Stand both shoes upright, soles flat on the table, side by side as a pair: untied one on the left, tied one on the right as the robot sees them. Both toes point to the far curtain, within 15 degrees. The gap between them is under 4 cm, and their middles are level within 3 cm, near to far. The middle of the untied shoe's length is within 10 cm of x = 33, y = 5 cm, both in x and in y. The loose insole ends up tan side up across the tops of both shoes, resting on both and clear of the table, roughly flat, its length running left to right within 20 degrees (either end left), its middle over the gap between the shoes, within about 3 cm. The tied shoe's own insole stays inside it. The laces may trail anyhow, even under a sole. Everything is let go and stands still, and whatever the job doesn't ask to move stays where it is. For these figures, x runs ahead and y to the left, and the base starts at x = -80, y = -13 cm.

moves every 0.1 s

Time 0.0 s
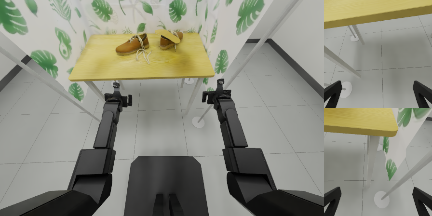C560 R576629352510551585599486497099e579608234 L434634350488556582599516503099e431608233

R500494500e500494500 L500494500e500494500 B500500502
R499487499e500487500 L500487499e500487499
R499481499e500480499 L500480499e500480499
R499475500e500474500 L500474500e500474499
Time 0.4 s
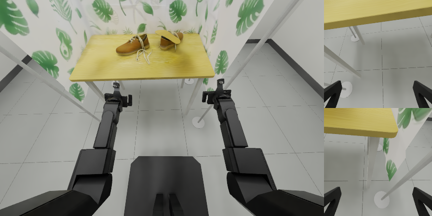C560 R576628352511551585599486496099e579608234 L434634350488556582599516503099e431608233

R499471500e500469500 L500470500e500469499
R499466499e500465500 L500466499e500465499
R498463500e499462500 L500462499e500462499
R497458501e498458500 L500459500e500458499
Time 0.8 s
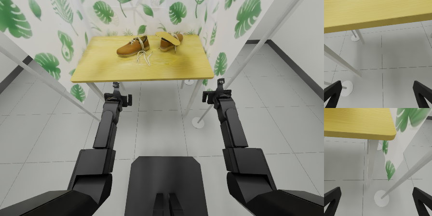C560 R576628352511553584599486496099e579608234 L434633350488557581599516504099e431608233

R498457501e498454499 L500458501e500454499
R498456501e498450499 L499459501e501450499
R499456502e498446499 L499459500e502446499
R500456502e498442499 L499458501e503442499
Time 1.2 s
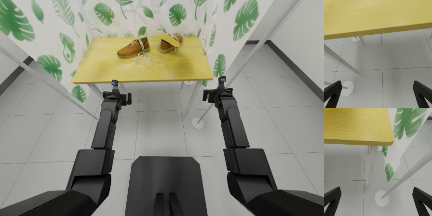C560 R575624352511553584599487496099e580608234 L434629349488557581599516504099e430608233

R500455502e497438499 L499457501e504439499
R500455502e496435499 L499457501e505435498
R499462503e494438498 L500464502e507439498
R499469503e492442498 L499471502e508442498
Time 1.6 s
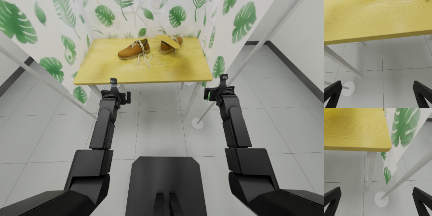C560 R576621352511552585599487496099e581607235 L434626349488556582599516504099e429607233

R499473501e492443497 L499475502e509443498
R500477501e492446497 L499477501e508446498
R500479500e492449497 L499480501e509449498
R500484500e492452497 L499481500e508452498
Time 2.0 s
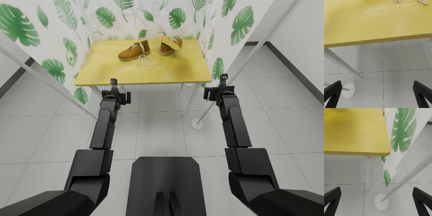C560 R575621352510550586599487496099e581607235 L434627350488556582599516503099e429607233

R500486499e492455497 L499482500e508455498
R500486498e493458497 L500482500e508458498
R501485498e494461497 L501483499e508461499
R500484499e494464498 L501483499e507464499
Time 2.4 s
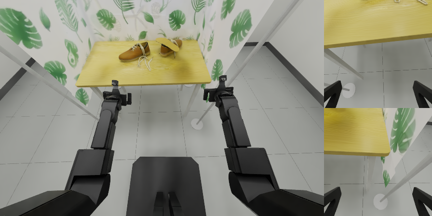C560 R576623353510551586599486497099e581607235 L434630350488556582599516503099e430608233

R499485500e494466498 L499483499e506466499
R498485500e494469499 L499483500e505469499
R498484500e495472499 L499483500e504472499
R499483500e497475499 L501483500e503474499
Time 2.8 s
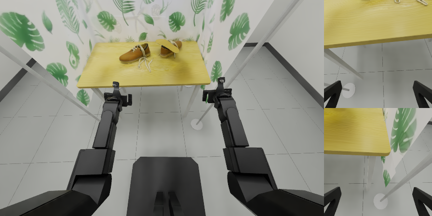C560 R576627353510551585599486497099e580607235 L434633350488556582599516503099e431608233

R500483500e498477499 L500483499e501477499
R499484499e498480499 L500483500e501480500
R500485500e499483499 L500484501e501483500
R500488500e499486499 L500487501e501486500
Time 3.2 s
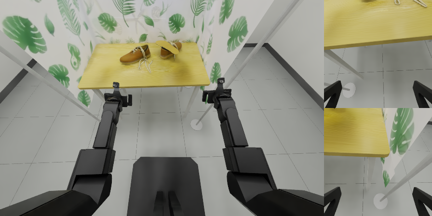C560 R576627353510551585599486496099e579608235 L434633350488556582599516503099e431608233

R500491500e499489499 L500491500e501489500
R500494500 L501494500
R499496500 L501496501
R500497500 L501497501
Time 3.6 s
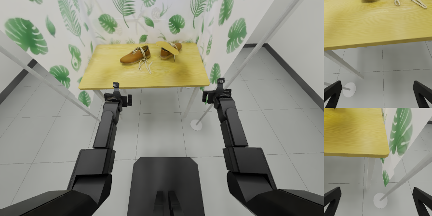C560 R576628353510552585599486496099e579608235 L434634350488556582599516503099e431608233

R500497500 L501498501
R500498500 L501498501
R500498500 L501498501
R500498500 L501498500
hold
L501498501
L500498501
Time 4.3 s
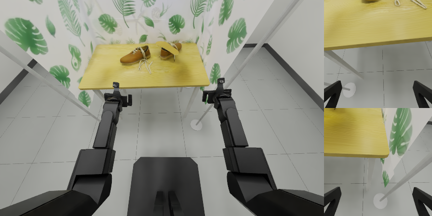C560 R576628353510552585599486497099e579608235 L434633350488556582599516503099e431608233

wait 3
R500498500
R493490492500494502500 L500489492501503498500
R488482483501489503500 L499480485502505497500
R482468469502482504500 L493464471504507496500
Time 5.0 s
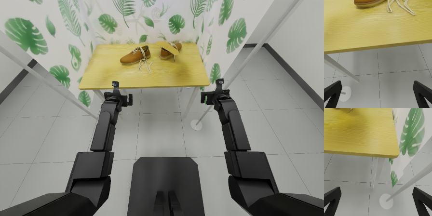C560 R570626350501552586599490505099e580608232 L437629349494554584599513499099e430608231

R483459461502476505500 L486456461504509494500
R483451459504474504500 L485448459505511495500
R482450460505475504500 L487445461506511496500
R484460467504480503500 L490455469505508498500
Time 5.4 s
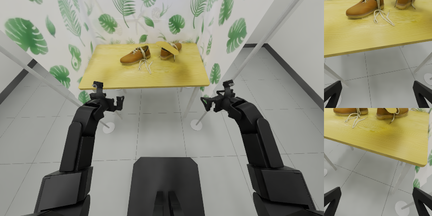C560 R559609331462547579590500543099e595602220 L435610332515549586598501482099e418603216

R490471475502485501500 L492467475504506499500
R496484488501492501500 L496483487502503498500
R502492497 L493494494
R503498500 L496500498
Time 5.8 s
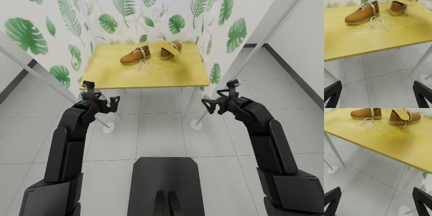C560 R556604327453546576585501552099e600599218 L434604328520546586598499478099e415601211

R503499500 L497500498
R503498500 L497500498
R502499500 L497500498
L497500498
L497500498
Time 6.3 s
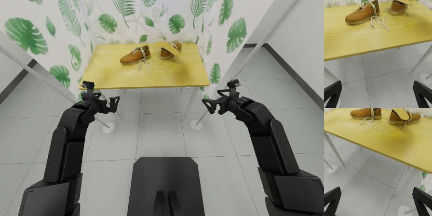C560 R557604327453546576585501552099e600599218 L433604328519547586598499478099e414601211

L498500499
L499499499
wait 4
B504502500
B509504499
B513506498
B517508498
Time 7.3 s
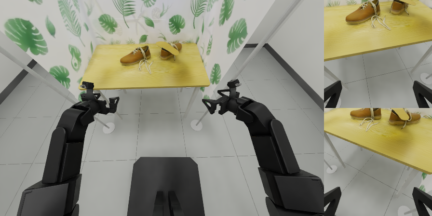C560 R557604327453546576585500552099e601599218 L433605327519547586598499478099e414601211

B519509498
B519509498
B519509498
B519509497
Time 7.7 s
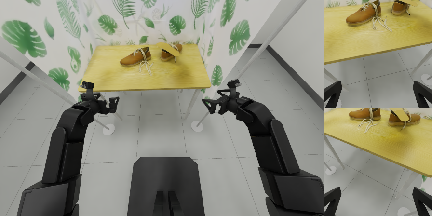C560 R557604327453546576585500552099e601599218 L433605327519547586598499478099e414601211

B519509497
B519510497
B519510498
B519510498
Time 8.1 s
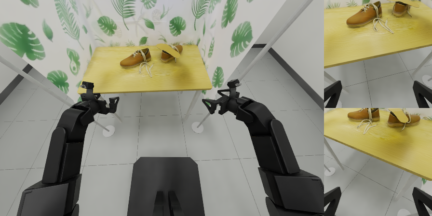C560 R557604327453546576585500552099e601599218 L433605327519547586598499478099e414601211

B519509498
B519509497
B519509497
B519509497
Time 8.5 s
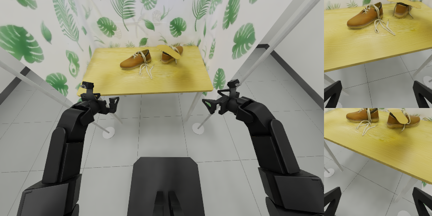C560 R557604327453546576585500552099e601599218 L433605327519547586598499478099e414601211

B519509497
B519509498
B519510498
B519510498
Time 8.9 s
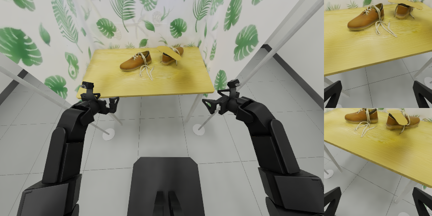C560 R557604327453546576585500552099e601599218 L433605327519547586598499478099e414601211

B519510497
B519509497
B519509497
B519509498
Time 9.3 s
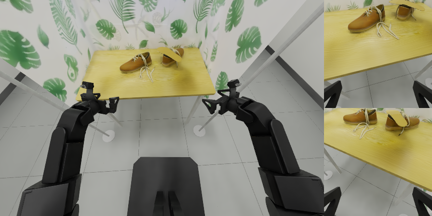C560 R557604327453546576585500552099e601599218 L433605327519547586598499478099e414601211

B519509498
B519509498
B519509497
B519510497
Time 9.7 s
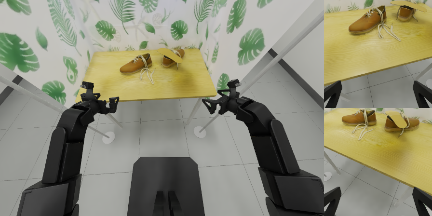C560 R557604327453546576585500552099e601599218 L433605327519547586598499478099e414601211

B519510497
B519510498
B519509498
B519509498
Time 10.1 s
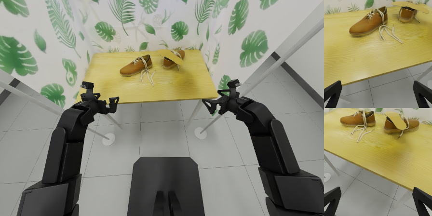C560 R557604327453546576585501552099e601599218 L433605327519547586598499478099e414601211

B519509497
B519509497
B519509497
B519509498
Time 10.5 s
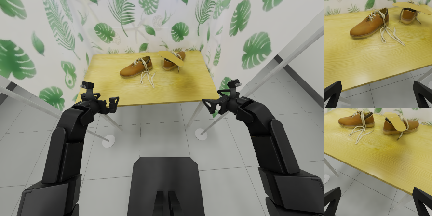C560 R557604327453546576585501552099e601599218 L433605327519547586598499478099e414601211

B519510498
B519510498
B519510498
B519509497
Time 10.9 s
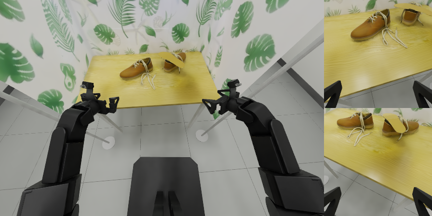C560 R557604327453546576585501552099e601599218 L433605327519547586598499478099e414601211

B519509497
B519509497
B519509497
B519509498
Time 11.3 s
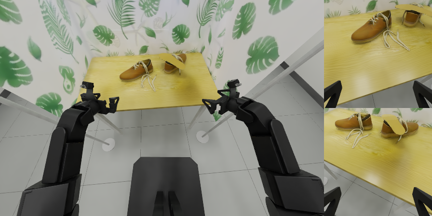C560 R557604327453546576585501552099e601599218 L433605327519547586598499478099e414601211

B519510498
B519510498
B519510497
B519509497
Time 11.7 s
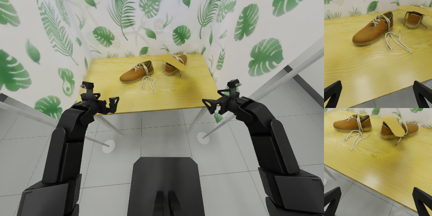C560 R557604327453546576585501552099e601599218 L433605327519547586598499478099e414601211

B519509497
B519509498
B519509498
B519509498
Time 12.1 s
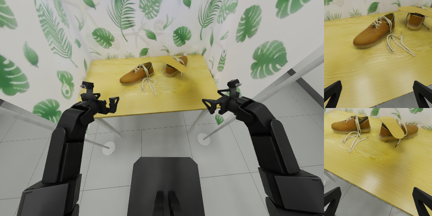C560 R557604327453546576585501552099e601599218 L433605327519547586598499478099e414601211

B519510497
B519510497
B519510497
B519509498
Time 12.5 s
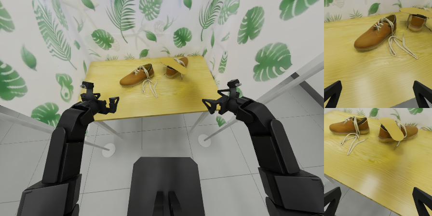C560 R557604327453546576585501552099e601599218 L433605327519547586598499478099e414601211

B519509498
B519509498
B519509497
B519509497
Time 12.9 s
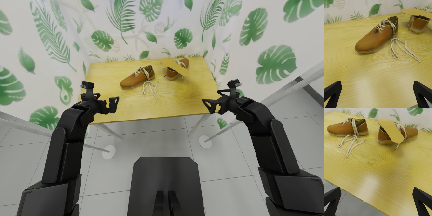C560 R557604327453546576585501552099e601599218 L433605327519547586598499478099e414601211

B519510497
B519510498
B519510498
B519509498
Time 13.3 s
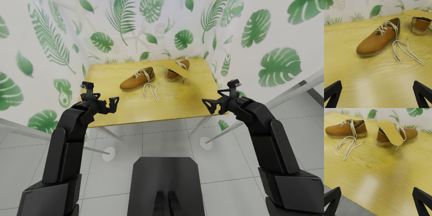C560 R557604327453546576585501552099e601599218 L433605327519547586598499478099e414601211

B519509497
B519509497
B519509497
B519510498
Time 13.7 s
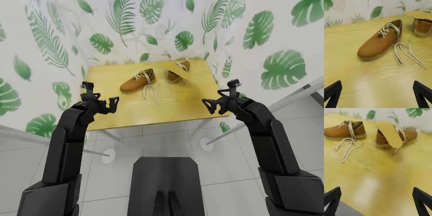C560 R557604327453546576585501552099e601599218 L433605327519547586598499478099e414601211

B518510498
B518510498
B519509497
B519509497
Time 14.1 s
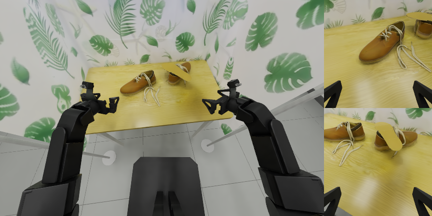C560 R557604327453546576585501552099e601599218 L433605327519547586598499478099e414601211

B519509497
B519509498
B519509498
B519509498
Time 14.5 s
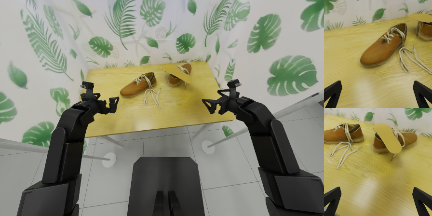C560 R557604327453546576585501552099e601599218 L433605327519547586598499478099e414601211

B519510498
B519510497
B519510497
B519510497
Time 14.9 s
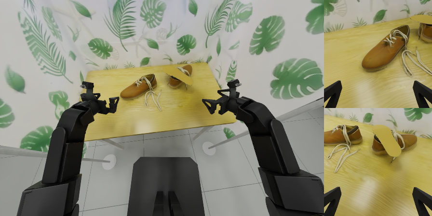C560 R557604327453546576585501552099e601599218 L433605327519547586598499478099e414601211

B519509498
B519509498
B519509498
B519509497
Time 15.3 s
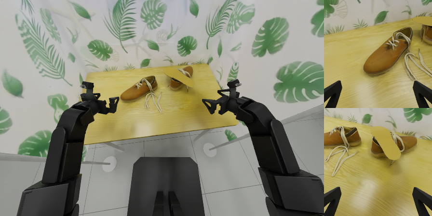C560 R557604327453546576585501552099e601599218 L433605327519547586598499478099e414601211

B519509497
B519510497
B519510497
B518510498
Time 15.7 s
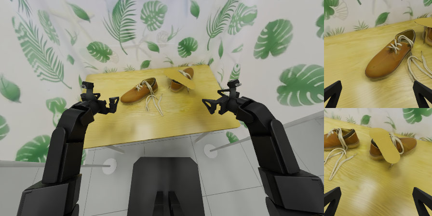C560 R557604327453546576585501552099e601599218 L433605327519547586598499478099e414601211

B519510498
B519509498
B519509498
B519509497
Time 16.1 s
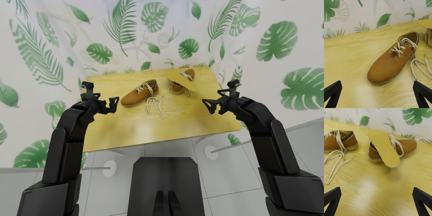C560 R557604327453546576585501552099e601599218 L433605327519547586598499478099e414601211

B519509497
B519509497
B519509498
B519510498
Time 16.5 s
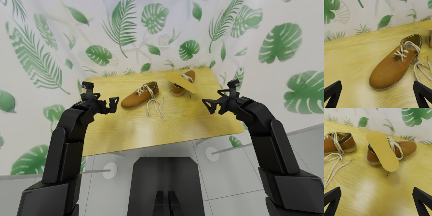C560 R557604327453546576585501552099e601599218 L433605327519547586598499478099e414601211

B518510498
B518510497
B518510497
B519509497
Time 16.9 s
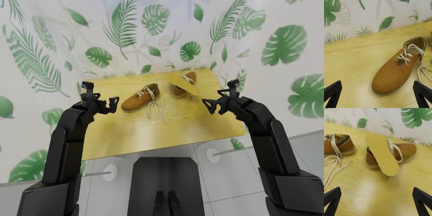C560 R557604327453546576585501552099e601599218 L433605327519547586598499478099e414601211

B519509498
B519509498
B519509498
B519510497
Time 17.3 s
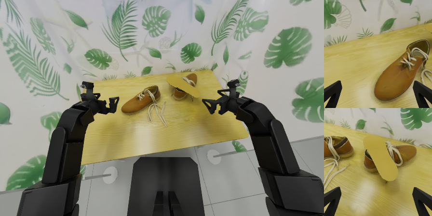C560 R557604327453546576585501552099e601599218 L433605327519547586598499478099e414601211

B519510497
B519510497
B519509498
B519509498
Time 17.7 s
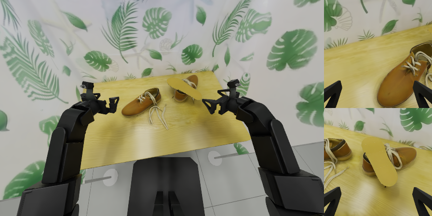C560 R557604327453546576585501552099e601599218 L433605327519547586598499478099e414601211

B519509498
B519509497
B519510497
B519510497
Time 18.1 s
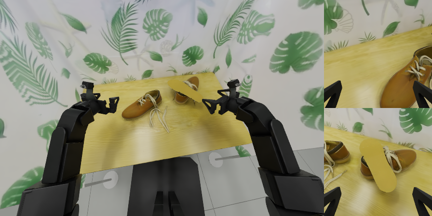C560 R557604327453546576585501552099e601599218 L433605327519547586598499478099e414601211

B519510497
B519510498
B519509498
B519509498
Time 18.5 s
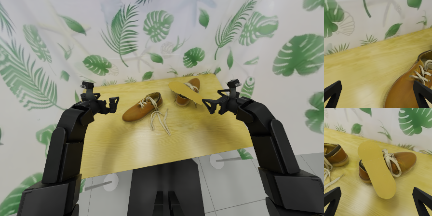C560 R557604327453546576585501552099e601599218 L433605327519547586598499478099e414601211

B518509498
B518509497
B518510497
B514507498
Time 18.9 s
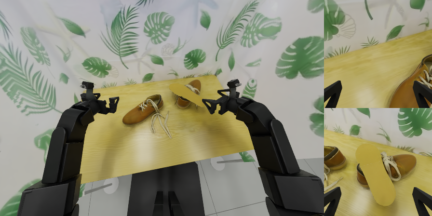C560 R557604327453546576585501552099e601599217 L433605327519547586598499478099e414601210

B510505499
B506503500
hold
hold
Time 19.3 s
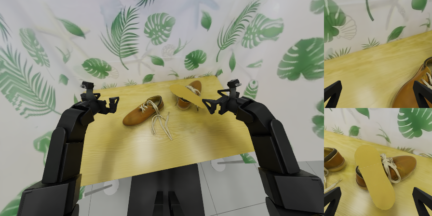C560 R557604327453546576585501552099e601599218 L433605327519547586598499478099e414601211

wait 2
R490502502499493498500
R479505504499487496500
R466510510498477492500
R459513514498470490500
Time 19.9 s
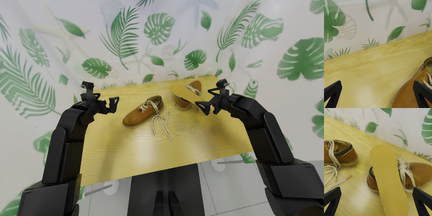C560 R545606327439550561569496572099e603597229 L433605327519547586598499478099e414601211

R456516516497468489500
R457519516496469489500
R455520515496469489500
R455520516496470489500
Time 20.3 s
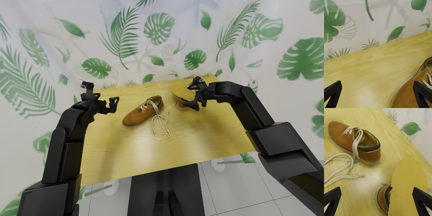C560 R527611332426562528527489596099e603590257 L433605327519547586598499478099e414601211

R451518516496469490500
R446519514495469490500
R449519516495470489500
R450519516496469489500
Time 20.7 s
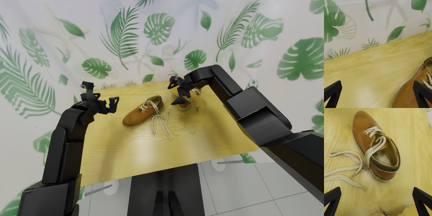C560 R509616335430571495484490598099e589581283 L433605327519547586598499478099e414601211

R455516514495474491500e438444567
R458509510495478493500e439431561
R482514509500483488500
R489511506499489490500
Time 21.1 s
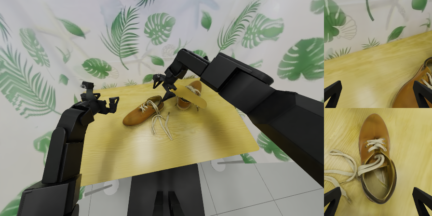C560 R492619340442576471451495587099e566558307 L433605327519547586598499478099e414601211

R496510502499495494500
R502509500499499495500
R502503501
R502502501
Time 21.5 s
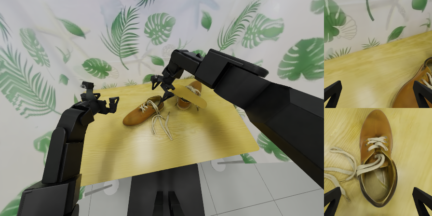C560 R491621340447578468447499585099e560553309 L433605327519547586598499478099e414601211

hold
hold
hold
hold
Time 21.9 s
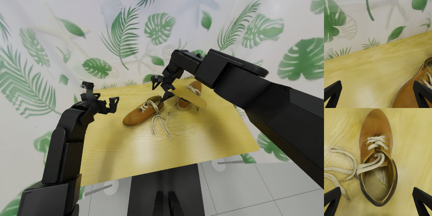C560 R491622341447578468447499585099e559553309 L433605327519547586598499478099e414601211

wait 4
R498499500
R496507498
R495516497501500499500
R493527493501500497500
R492535490500500496500
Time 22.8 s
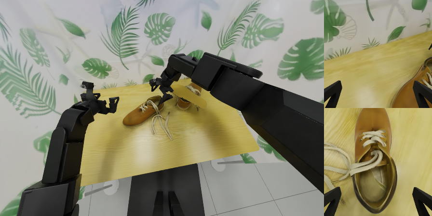C560 R489627341448580471447497585099e557554309 L433605327519547586598499478099e414601211

R492533489499500496500e476505497
R494527492500500497500
R498518496
R500515497500501498500
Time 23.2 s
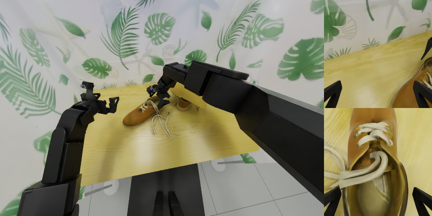C560 R486638339451582471447498585099e548556308 L433605327519547586598499478099e414601211

R501509497
R500503497
hold
hold
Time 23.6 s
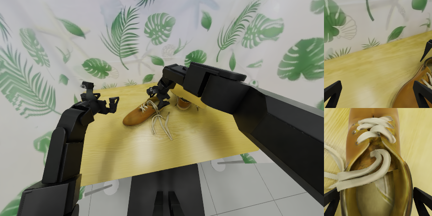C560 R486640338452583472447499585099e547557308 L433605327519547586598499478099e414601211

hold
hold
hold
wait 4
R501500500500500500460
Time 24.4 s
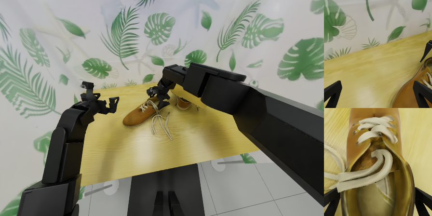C560 R486640338452583471447499585093e547557307 L433605327519547586598499478099e414601211

R500499500500500500460
R500499500500500500460
R500499500500500500460
R500499500500500500460
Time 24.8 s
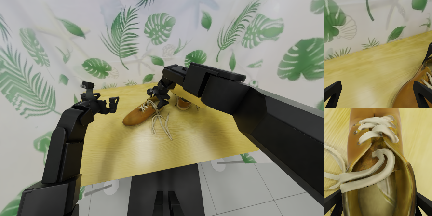C560 R486640338452583471447499585083e548558307 L433605327519547586598499478099e414601211

R500499500500500500460
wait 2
R499491499500505500490
R499483498500511500490
R499481496499520505490
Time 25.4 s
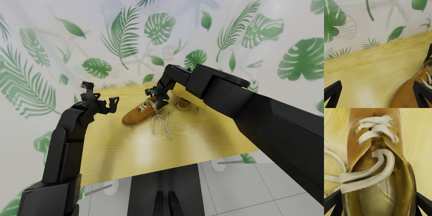C560 R486638337454586477457501590083e554564304 L433605327519547586598499478099e414601211

R499481496500526506490
R495483495501528507490
R492484494502527506490e523547455
R492482496503526506490e515536459
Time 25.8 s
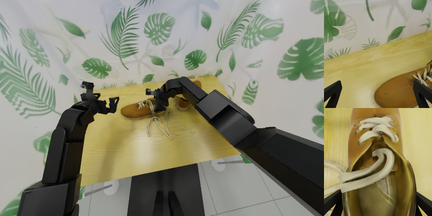C560 R486638333447585496498503600083e566586286 L433605327519547586598499478099e414601211

R498482498504525503490
R498482498503527504490
R496483496503526505490
R495485495504526504490
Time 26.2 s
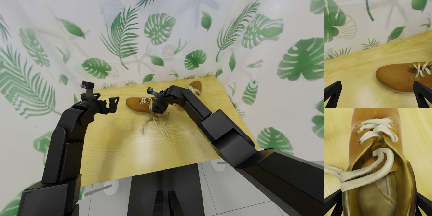C560 R488637332449585516533502594083e568597271 L433605327519547586598499478099e414601211

R495485495503526503490
R489482494503526504490
R488482495504526504490
R490483495503526504490
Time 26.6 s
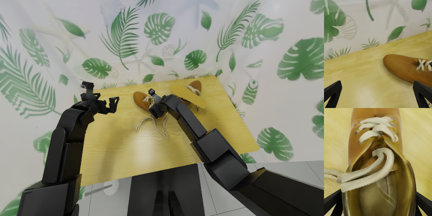C560 R490638329463585537571500571083e560607253 L433605327519547586598499478099e414601211

R491485495503526504490e474507476
R492486497503527504490e474504481
R493488496503525501490
R488489493502525503490
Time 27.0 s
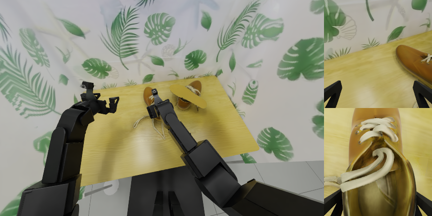C560 R492637328480584550592498540083e551609245 L433605327519547586598499478099e414601211

R486492492502525504490
R490501494501519502490e479497498
R493511496499514501490e492497508
R496513501501504498490
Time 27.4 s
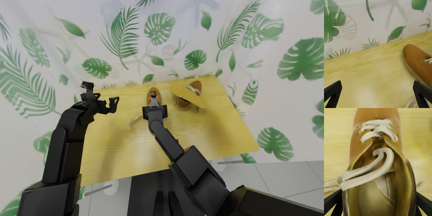C560 R488638324493583556599501510083e540609241 L433605327519547586598499478099e414601211

R500515501
R500509500e508498510
R501506500e508498510
R502504502
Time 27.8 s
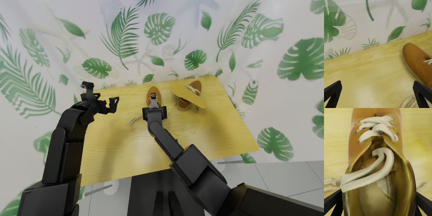C560 R487640324493583556600502509082e542609242 L433605327519547586598499478099e414601211

R502504501
R502504501
R502504501
R502504501
R502504501
R502504501499499499514
R502503501499500499512
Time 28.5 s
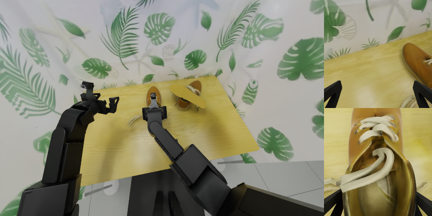C560 R487640324493583556600502510087e542609242 L433605327519547586598499478099e414601211

R503503501499500499511
R503501502
R502499503
R501499502
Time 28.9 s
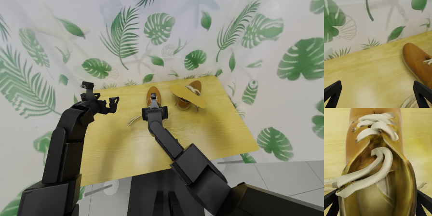C560 R488641324494583555600501510092e542609243 L433605327519547586598499478099e414601211

hold
R501492497502500500500
R501485495504500500500
R501472492508500501500e513501500
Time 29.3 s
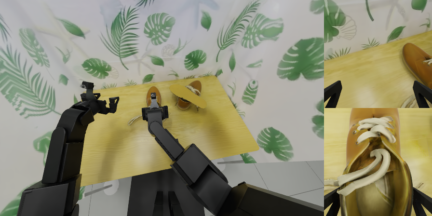C560 R488638324495582557600500509092e544609243 L433605327519547586598499478099e414601211

R500462489510500502500e515501500
R504453488512496501500
R507445490513496502500
R526455499508488502500
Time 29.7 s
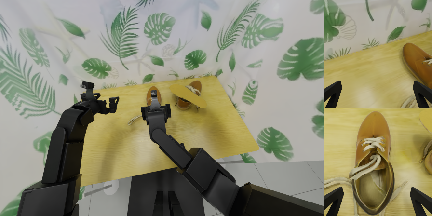C560 R490624320490575566599499516092e553609244 L433605327519547586598499478099e414601211

R545468511503481501500e574491521
R568475526503481498500e592481529
R569471535504481499500
R562475531502480500500
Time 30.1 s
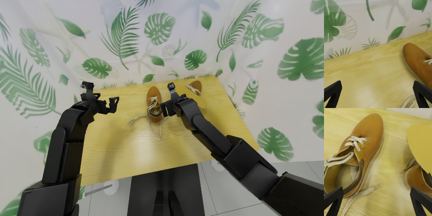C560 R511619326469577556588500548092e585601252 L433605327519547586598499478099e414601211

R562482528500480498500
R566490530500481496500
R566497533500481496500
R561510528497485495500
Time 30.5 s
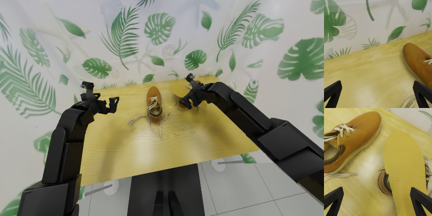C560 R533616335453578543567499574092e609585259 L433605327519547586598499478099e414601211

R556514526497488495500
R536512518497491497500
R528510514497496497500
R511507504498498499500
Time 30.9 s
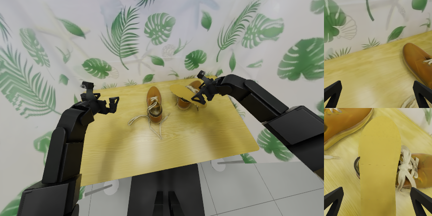C560 R546619342451580535557499582092e617575263 L433605327519547586598499478099e414601211

R504504501
R500502499
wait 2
R500509499500499500492
R500516499499499499492
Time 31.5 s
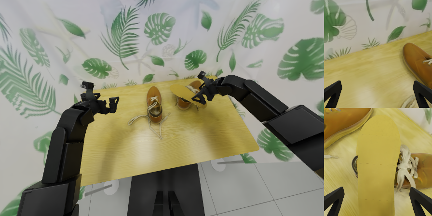C560 R547621342451580535557499582088e617575264 L433605327519547586598499478099e414601211

R502527498498500497495
R498531498498500498500
R496530497497500499500
R491529495497499500500
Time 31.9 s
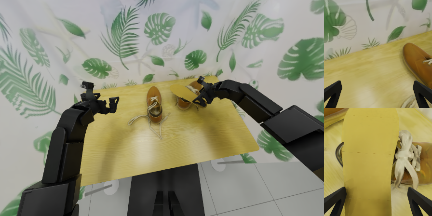C560 R550630343454582534558498582085e615576264 L433605327519547586598499478099e414601211

R491522495
R493516496
R492509497
R491505496
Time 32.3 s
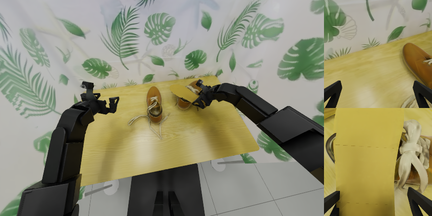C560 R550635343455583533558499581085e614577264 L433605327519547586598499478099e414601211

R490503496
R490503496
R490503496
R490503496
R492502497
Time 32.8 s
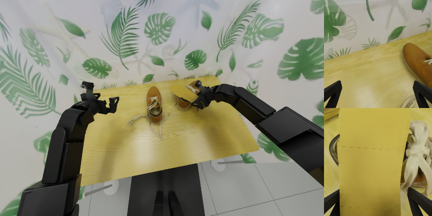C560 R548636342454583533557500582085e613578264 L433605327519547586598499478099e414601211

R496500499
hold
hold
R499499500499500500464
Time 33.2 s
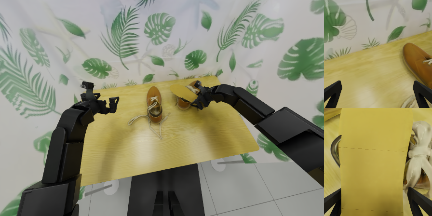C560 R548636342454583532557500582079e613578264 L433605327519547586598499478099e414601211

R499499500499500500464
R499498501500500500476
R501499501500500500492
R501498501500500500492
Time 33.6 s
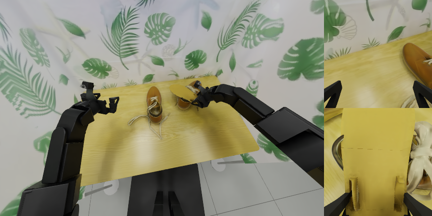C560 R548636342454583532557500582058e613578265 L433605327519547586598499478099e414601211

R501499501500500500491
hold
hold
R501490500 L513501502499502501500
R501481500 L525501505498503501500
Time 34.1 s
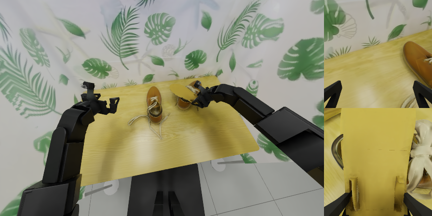C560 R548636341454583531557501582058e613578265 L433605327519548586598500478099e414601211

R501465500 L548502509498505501500
R498451501 L565498514499507500500
R516445506505511501490 L575498514498509498500
R530446508505522500490 L570498513498508499500
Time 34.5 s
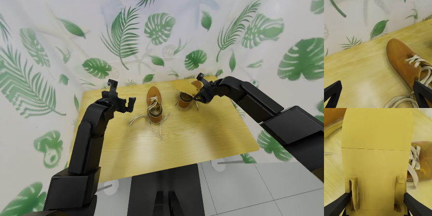C560 R551622343459584536567501574058e616576262 L455608331524554581595503470099e424606220

R535462500504526501490 L568499513498507499500
R534482493503527501490 L569501513497507499500
R535489493503528501490 L570504513496508499500
R537486497504528500490 L569504513496508500500
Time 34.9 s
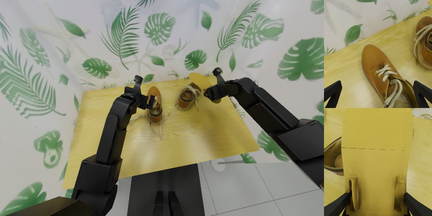C560 R566617342477583550592502539058e619579252 L480610335530558576592503461099e437609230

R534484499504525500490 L568506513496507500500
R526485500504521500490 L569508513496507500500
R518488499503514500490 L569510512495508500500
R507490500503509502490e493509493 L569511512495508500500e527494535
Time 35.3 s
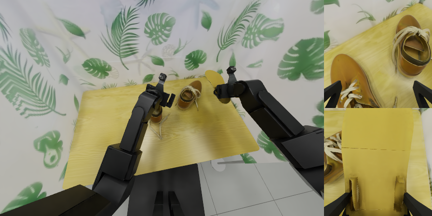C560 R578615342494583556599500512058e619581247 L504614339535563569589501454099e451610241

R501491500502504501490e493507495 L567514512496507501500e524492537
R497493500 L567516511496509503500
R498492501 L560516509495507502500
R499492501 L554512508496506501500
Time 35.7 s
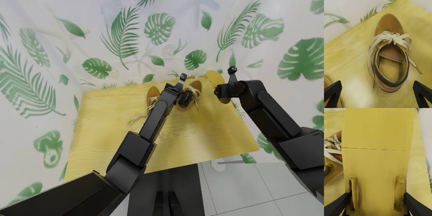C560 R578615341494583556600501510058e617583247 L526620343539567563584501446099e460607253

R499492501 L539508506498504501500e510489528
R499492501 L528507504498503501500e501489526
R498494500 L514502502500504502500
R499496500 L502502503
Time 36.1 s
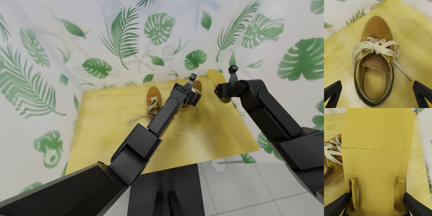C560 R578614342494582557600500510058e617583246 L536622344541569560582500443099e463604259

R499498500
hold
L499499502
L500499502
L499499502
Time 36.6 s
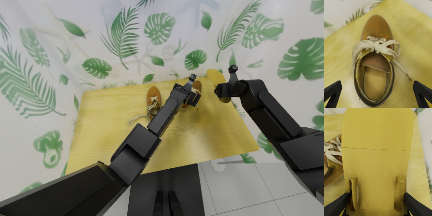C560 R578613342494582557600500510058e617583246 L536622344541569560582500443099e463604260

L500498502
hold
hold
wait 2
L501507501
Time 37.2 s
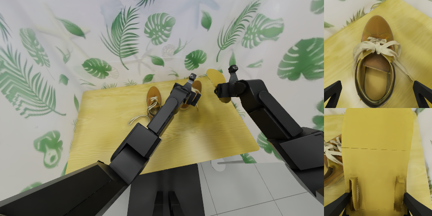C560 R578613342494582557600500510058e617583246 L536622345541568560582500443099e463604260

L501515504499500501500
L501527505496500503500
L502531507496500503500e496491518
L504528506496500502500e496490519
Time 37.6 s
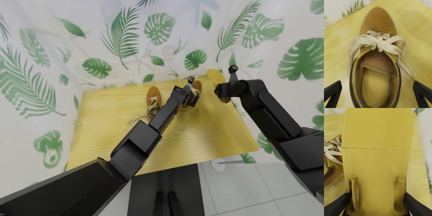C560 R578613342494582557600500510058e617583246 L537631347541571558583498444099e462603263

L501525506499501505500
L499520504498500503500
L502516500497501502500
L505505500
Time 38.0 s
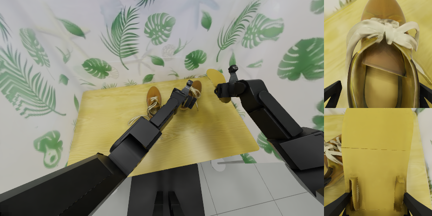C560 R578613342494582557600500510058e617583246 L535639349537574556583501444099e462601267

L505499500e499496506
L506496499e499497505
L503497499
hold
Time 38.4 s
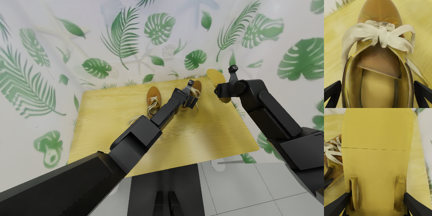C560 R578613342494582557600500510058e617583246 L537639349539574555582500443099e462600269

hold
hold
hold
L500500499500500500460
L500500499500500500460
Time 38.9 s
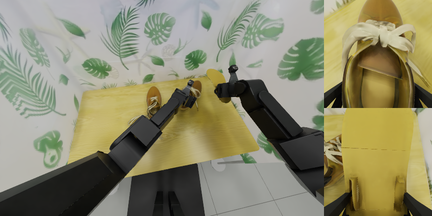C560 R578613342494582557600500510058e617583246 L537639349539574555582500443085e462600269

L500500499500500500460
L500500499500499500460
L500500500500499500460
L500499500500500500460
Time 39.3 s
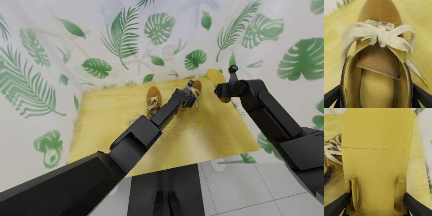C560 R578613342494582557600500510058e617583246 L537639349538574556582500443081e462600268

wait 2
L498490498500497500490
L496480496500495500490
L489476486501487498490
L483476477503479497490e500512472
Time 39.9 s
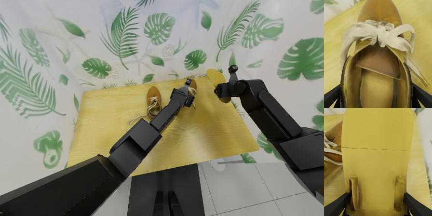C560 R578613342494582557600500510058e617583246 L530635346526575561591502458081e462602264

L482483469502476496490e503513467
L484487468503478498490
L483490469502477496490
L487492468501477495490
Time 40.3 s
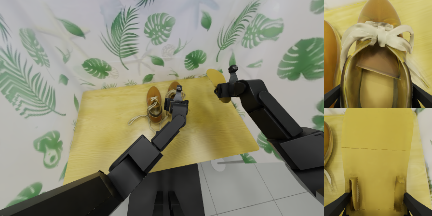C560 R578613342494582557600500510058e617583246 L517635334501574568600505494081e463607251

L496499476500484495490e509503485
L499508486500490496490e502500497
L501508497
L500510500
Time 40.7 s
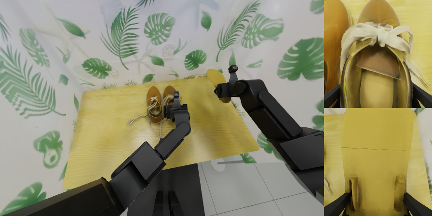C560 R578613342494582557600500510058e617583246 L515637329494573568600501508081e465608247

L501507499
L500505498e496498505
L501503499e496498505
L501503500
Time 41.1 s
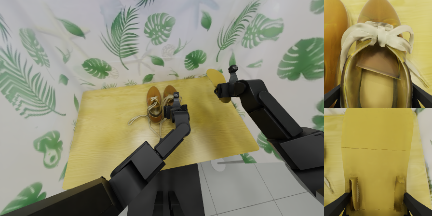C560 R578613342494582557600500510058e617583246 L515638329495573569600500508081e464608247

L500503500
L500503500
L500503500
L500502500
L500502500499501500514
L500502500499501500512
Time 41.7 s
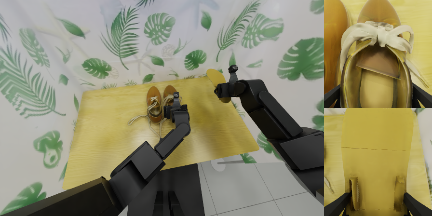C560 R578613342494582557600500510058e617583246 L515638329495573568600500508081e464608247

L500502500499501500511
hold
L501497501
L501497501
L501497501
L501490499503500500500
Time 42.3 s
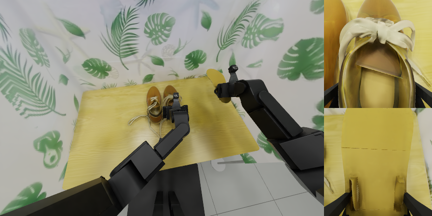C560 R578613342494582557600500510058e617583246 L515639329495573568600501507091e463608247

L501484496504500500500
R493499498500495500490 L501474492507500500500
R486498497500489500490 L501469488508500500500e491500500
R475498494500480500490 L500463482509500499500e487500500
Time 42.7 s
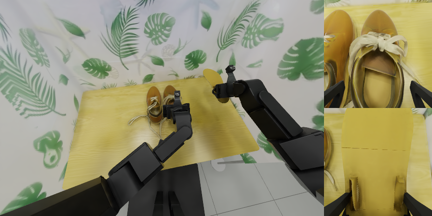C560 R572613341486581557598501522058e617583247 L515629327493567574600501508091e461608248

R469498491499474499490 L498457482512502501500
R471497491499473497490 L483455483509501499500
R474494496500474497490 L469459481505501498500
R473497495499474498490 L450469482504500498500
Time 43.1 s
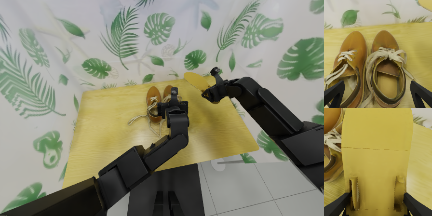C560 R555612337465581547580500560058e619579252 L507612322494558582600502506091e451608247

R476501494498475498490 L444475484
R479503495498476497490 L441482488501500499500
R479503496498475497490 L438485494
R475502497498475498490 L435493496502500499500
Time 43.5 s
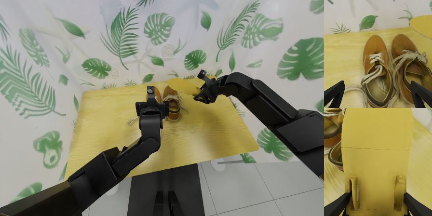C560 R543611333451582530550498586058e618575261 L485607319497557582600500504091e429605244

R474503498498476498490 L435498497
R467504496498475499490 L442501497e450481475
R465505495497474499490 L451501498e461483475
R465510496497475499490 L466501497
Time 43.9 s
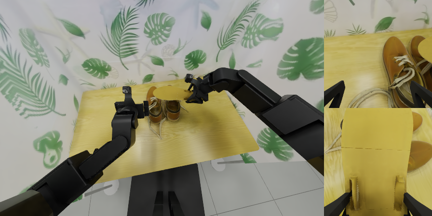C560 R528611329444583508512498599058e611572274 L465608320497556583600500503091e410598238

R465515499498475498490 L473501497501499501500
R470528499498481498490 L486500497
R476535501498488498490 L494502495
R488535500497494498490 L498501495
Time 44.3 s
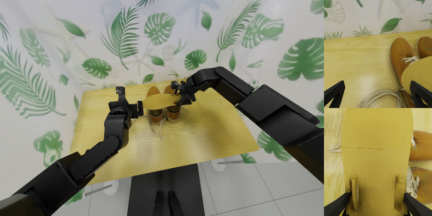C560 R515619328445583494485497599058e599573284 L460608321497555584600501504091e405596236

R494531500497498498490 L498501496
R501524500497501498490 L498501495
R503521499497501499490 L498501496
R504514500 L499500497
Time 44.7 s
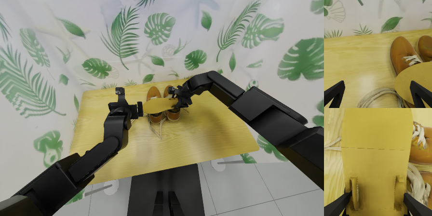C560 R514626328446584493482497598058e595576285 L460608320496555583600501504091e405596235

R503507500498502499490
R503504500
R502503499
R502503499
R502502499
R503502499
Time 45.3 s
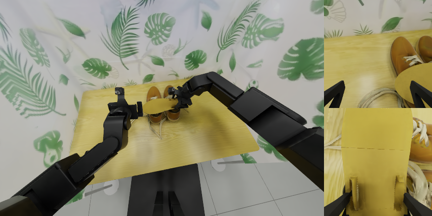C560 R514628328446584492483498599058e595576285 L459608320496555583600501504091e405596235

R502501500
hold
hold
hold
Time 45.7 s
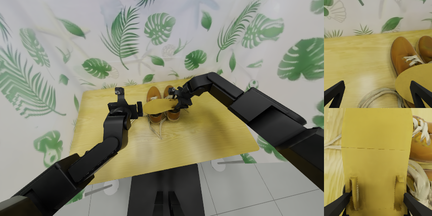C560 R514628328446584492484499599058e595576284 L459608320496555583600500504091e405596235

hold
hold
R501499500500500500514
R501499500500500500511
R501499500500500500508
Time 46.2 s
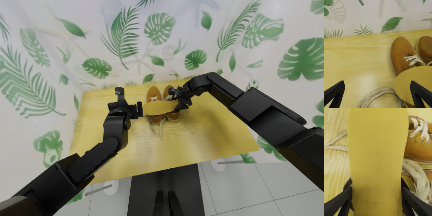C560 R514628328446584492484499599067e595576284 L459608320496555583600500504091e405596235

hold
hold
hold
hold
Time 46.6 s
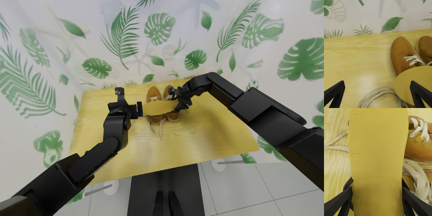C560 R514628328446584492484499599067e595576284 L459608320496555583600500504091e405596235

hold
R501491501
R502483501
R506471501501500501500
R511460501502501501500
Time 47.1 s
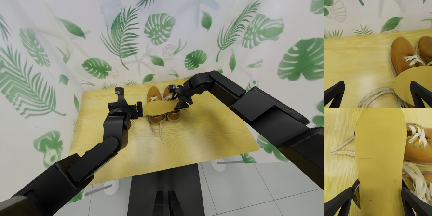C560 R515622327444582490486503599067e597575283 L459608320496555583600500504091e405596235

R522455500503507505500
R527454494503512510500
R528464490502512509500
R523476487501509507500
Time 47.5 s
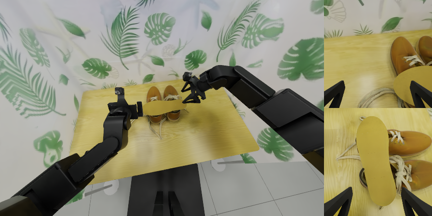C560 R524608328435576500502501600067e610571277 L459608320496555583600500504091e405596235

R507486490501503504500
R501492494
R498496497
R498496497
R499496497
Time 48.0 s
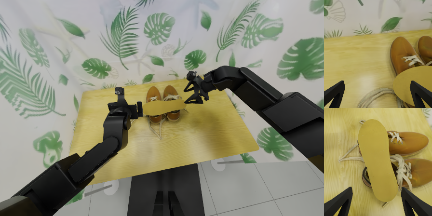C560 R526605326433574503505501600067e613571273 L459608320496555583600500504091e405596235

R499496497
R500497498
hold
hold
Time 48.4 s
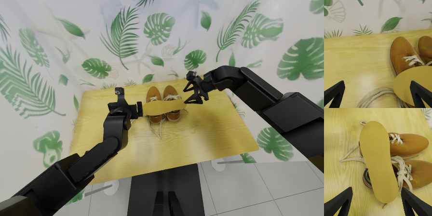C560 R525604325432574503504500600067e613571273 L459608320496555583600500504091e405596235

hold
hold
hold
hold
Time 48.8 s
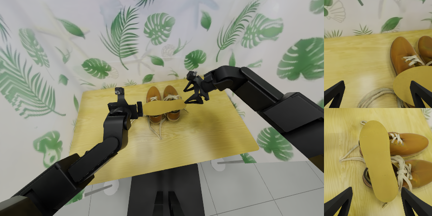C560 R526604325433574503505500600067e613571273 L459608320496555583600500504091e405596235

hold
hold
hold
hold
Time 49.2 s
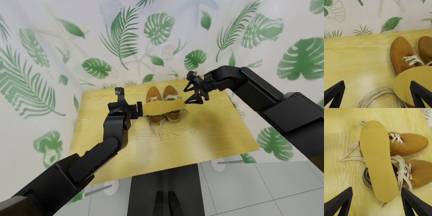C560 R526604325433574503505500600067e613571273 L459608320496555583600500504091e405596235

hold
hold
hold
hold
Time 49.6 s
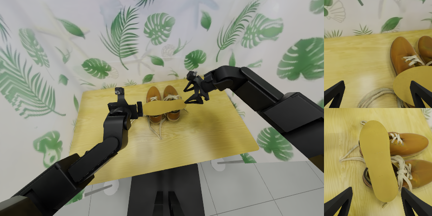C560 R526604325433574503505500600067e613571273 L459608320496555583600500504091e405596235

hold
hold
hold
hold
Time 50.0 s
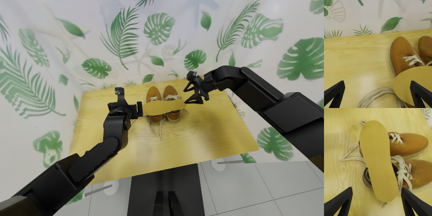C560 R526604325433574503505500600067e613571273 L459608320496555583600500504091e405596235

done
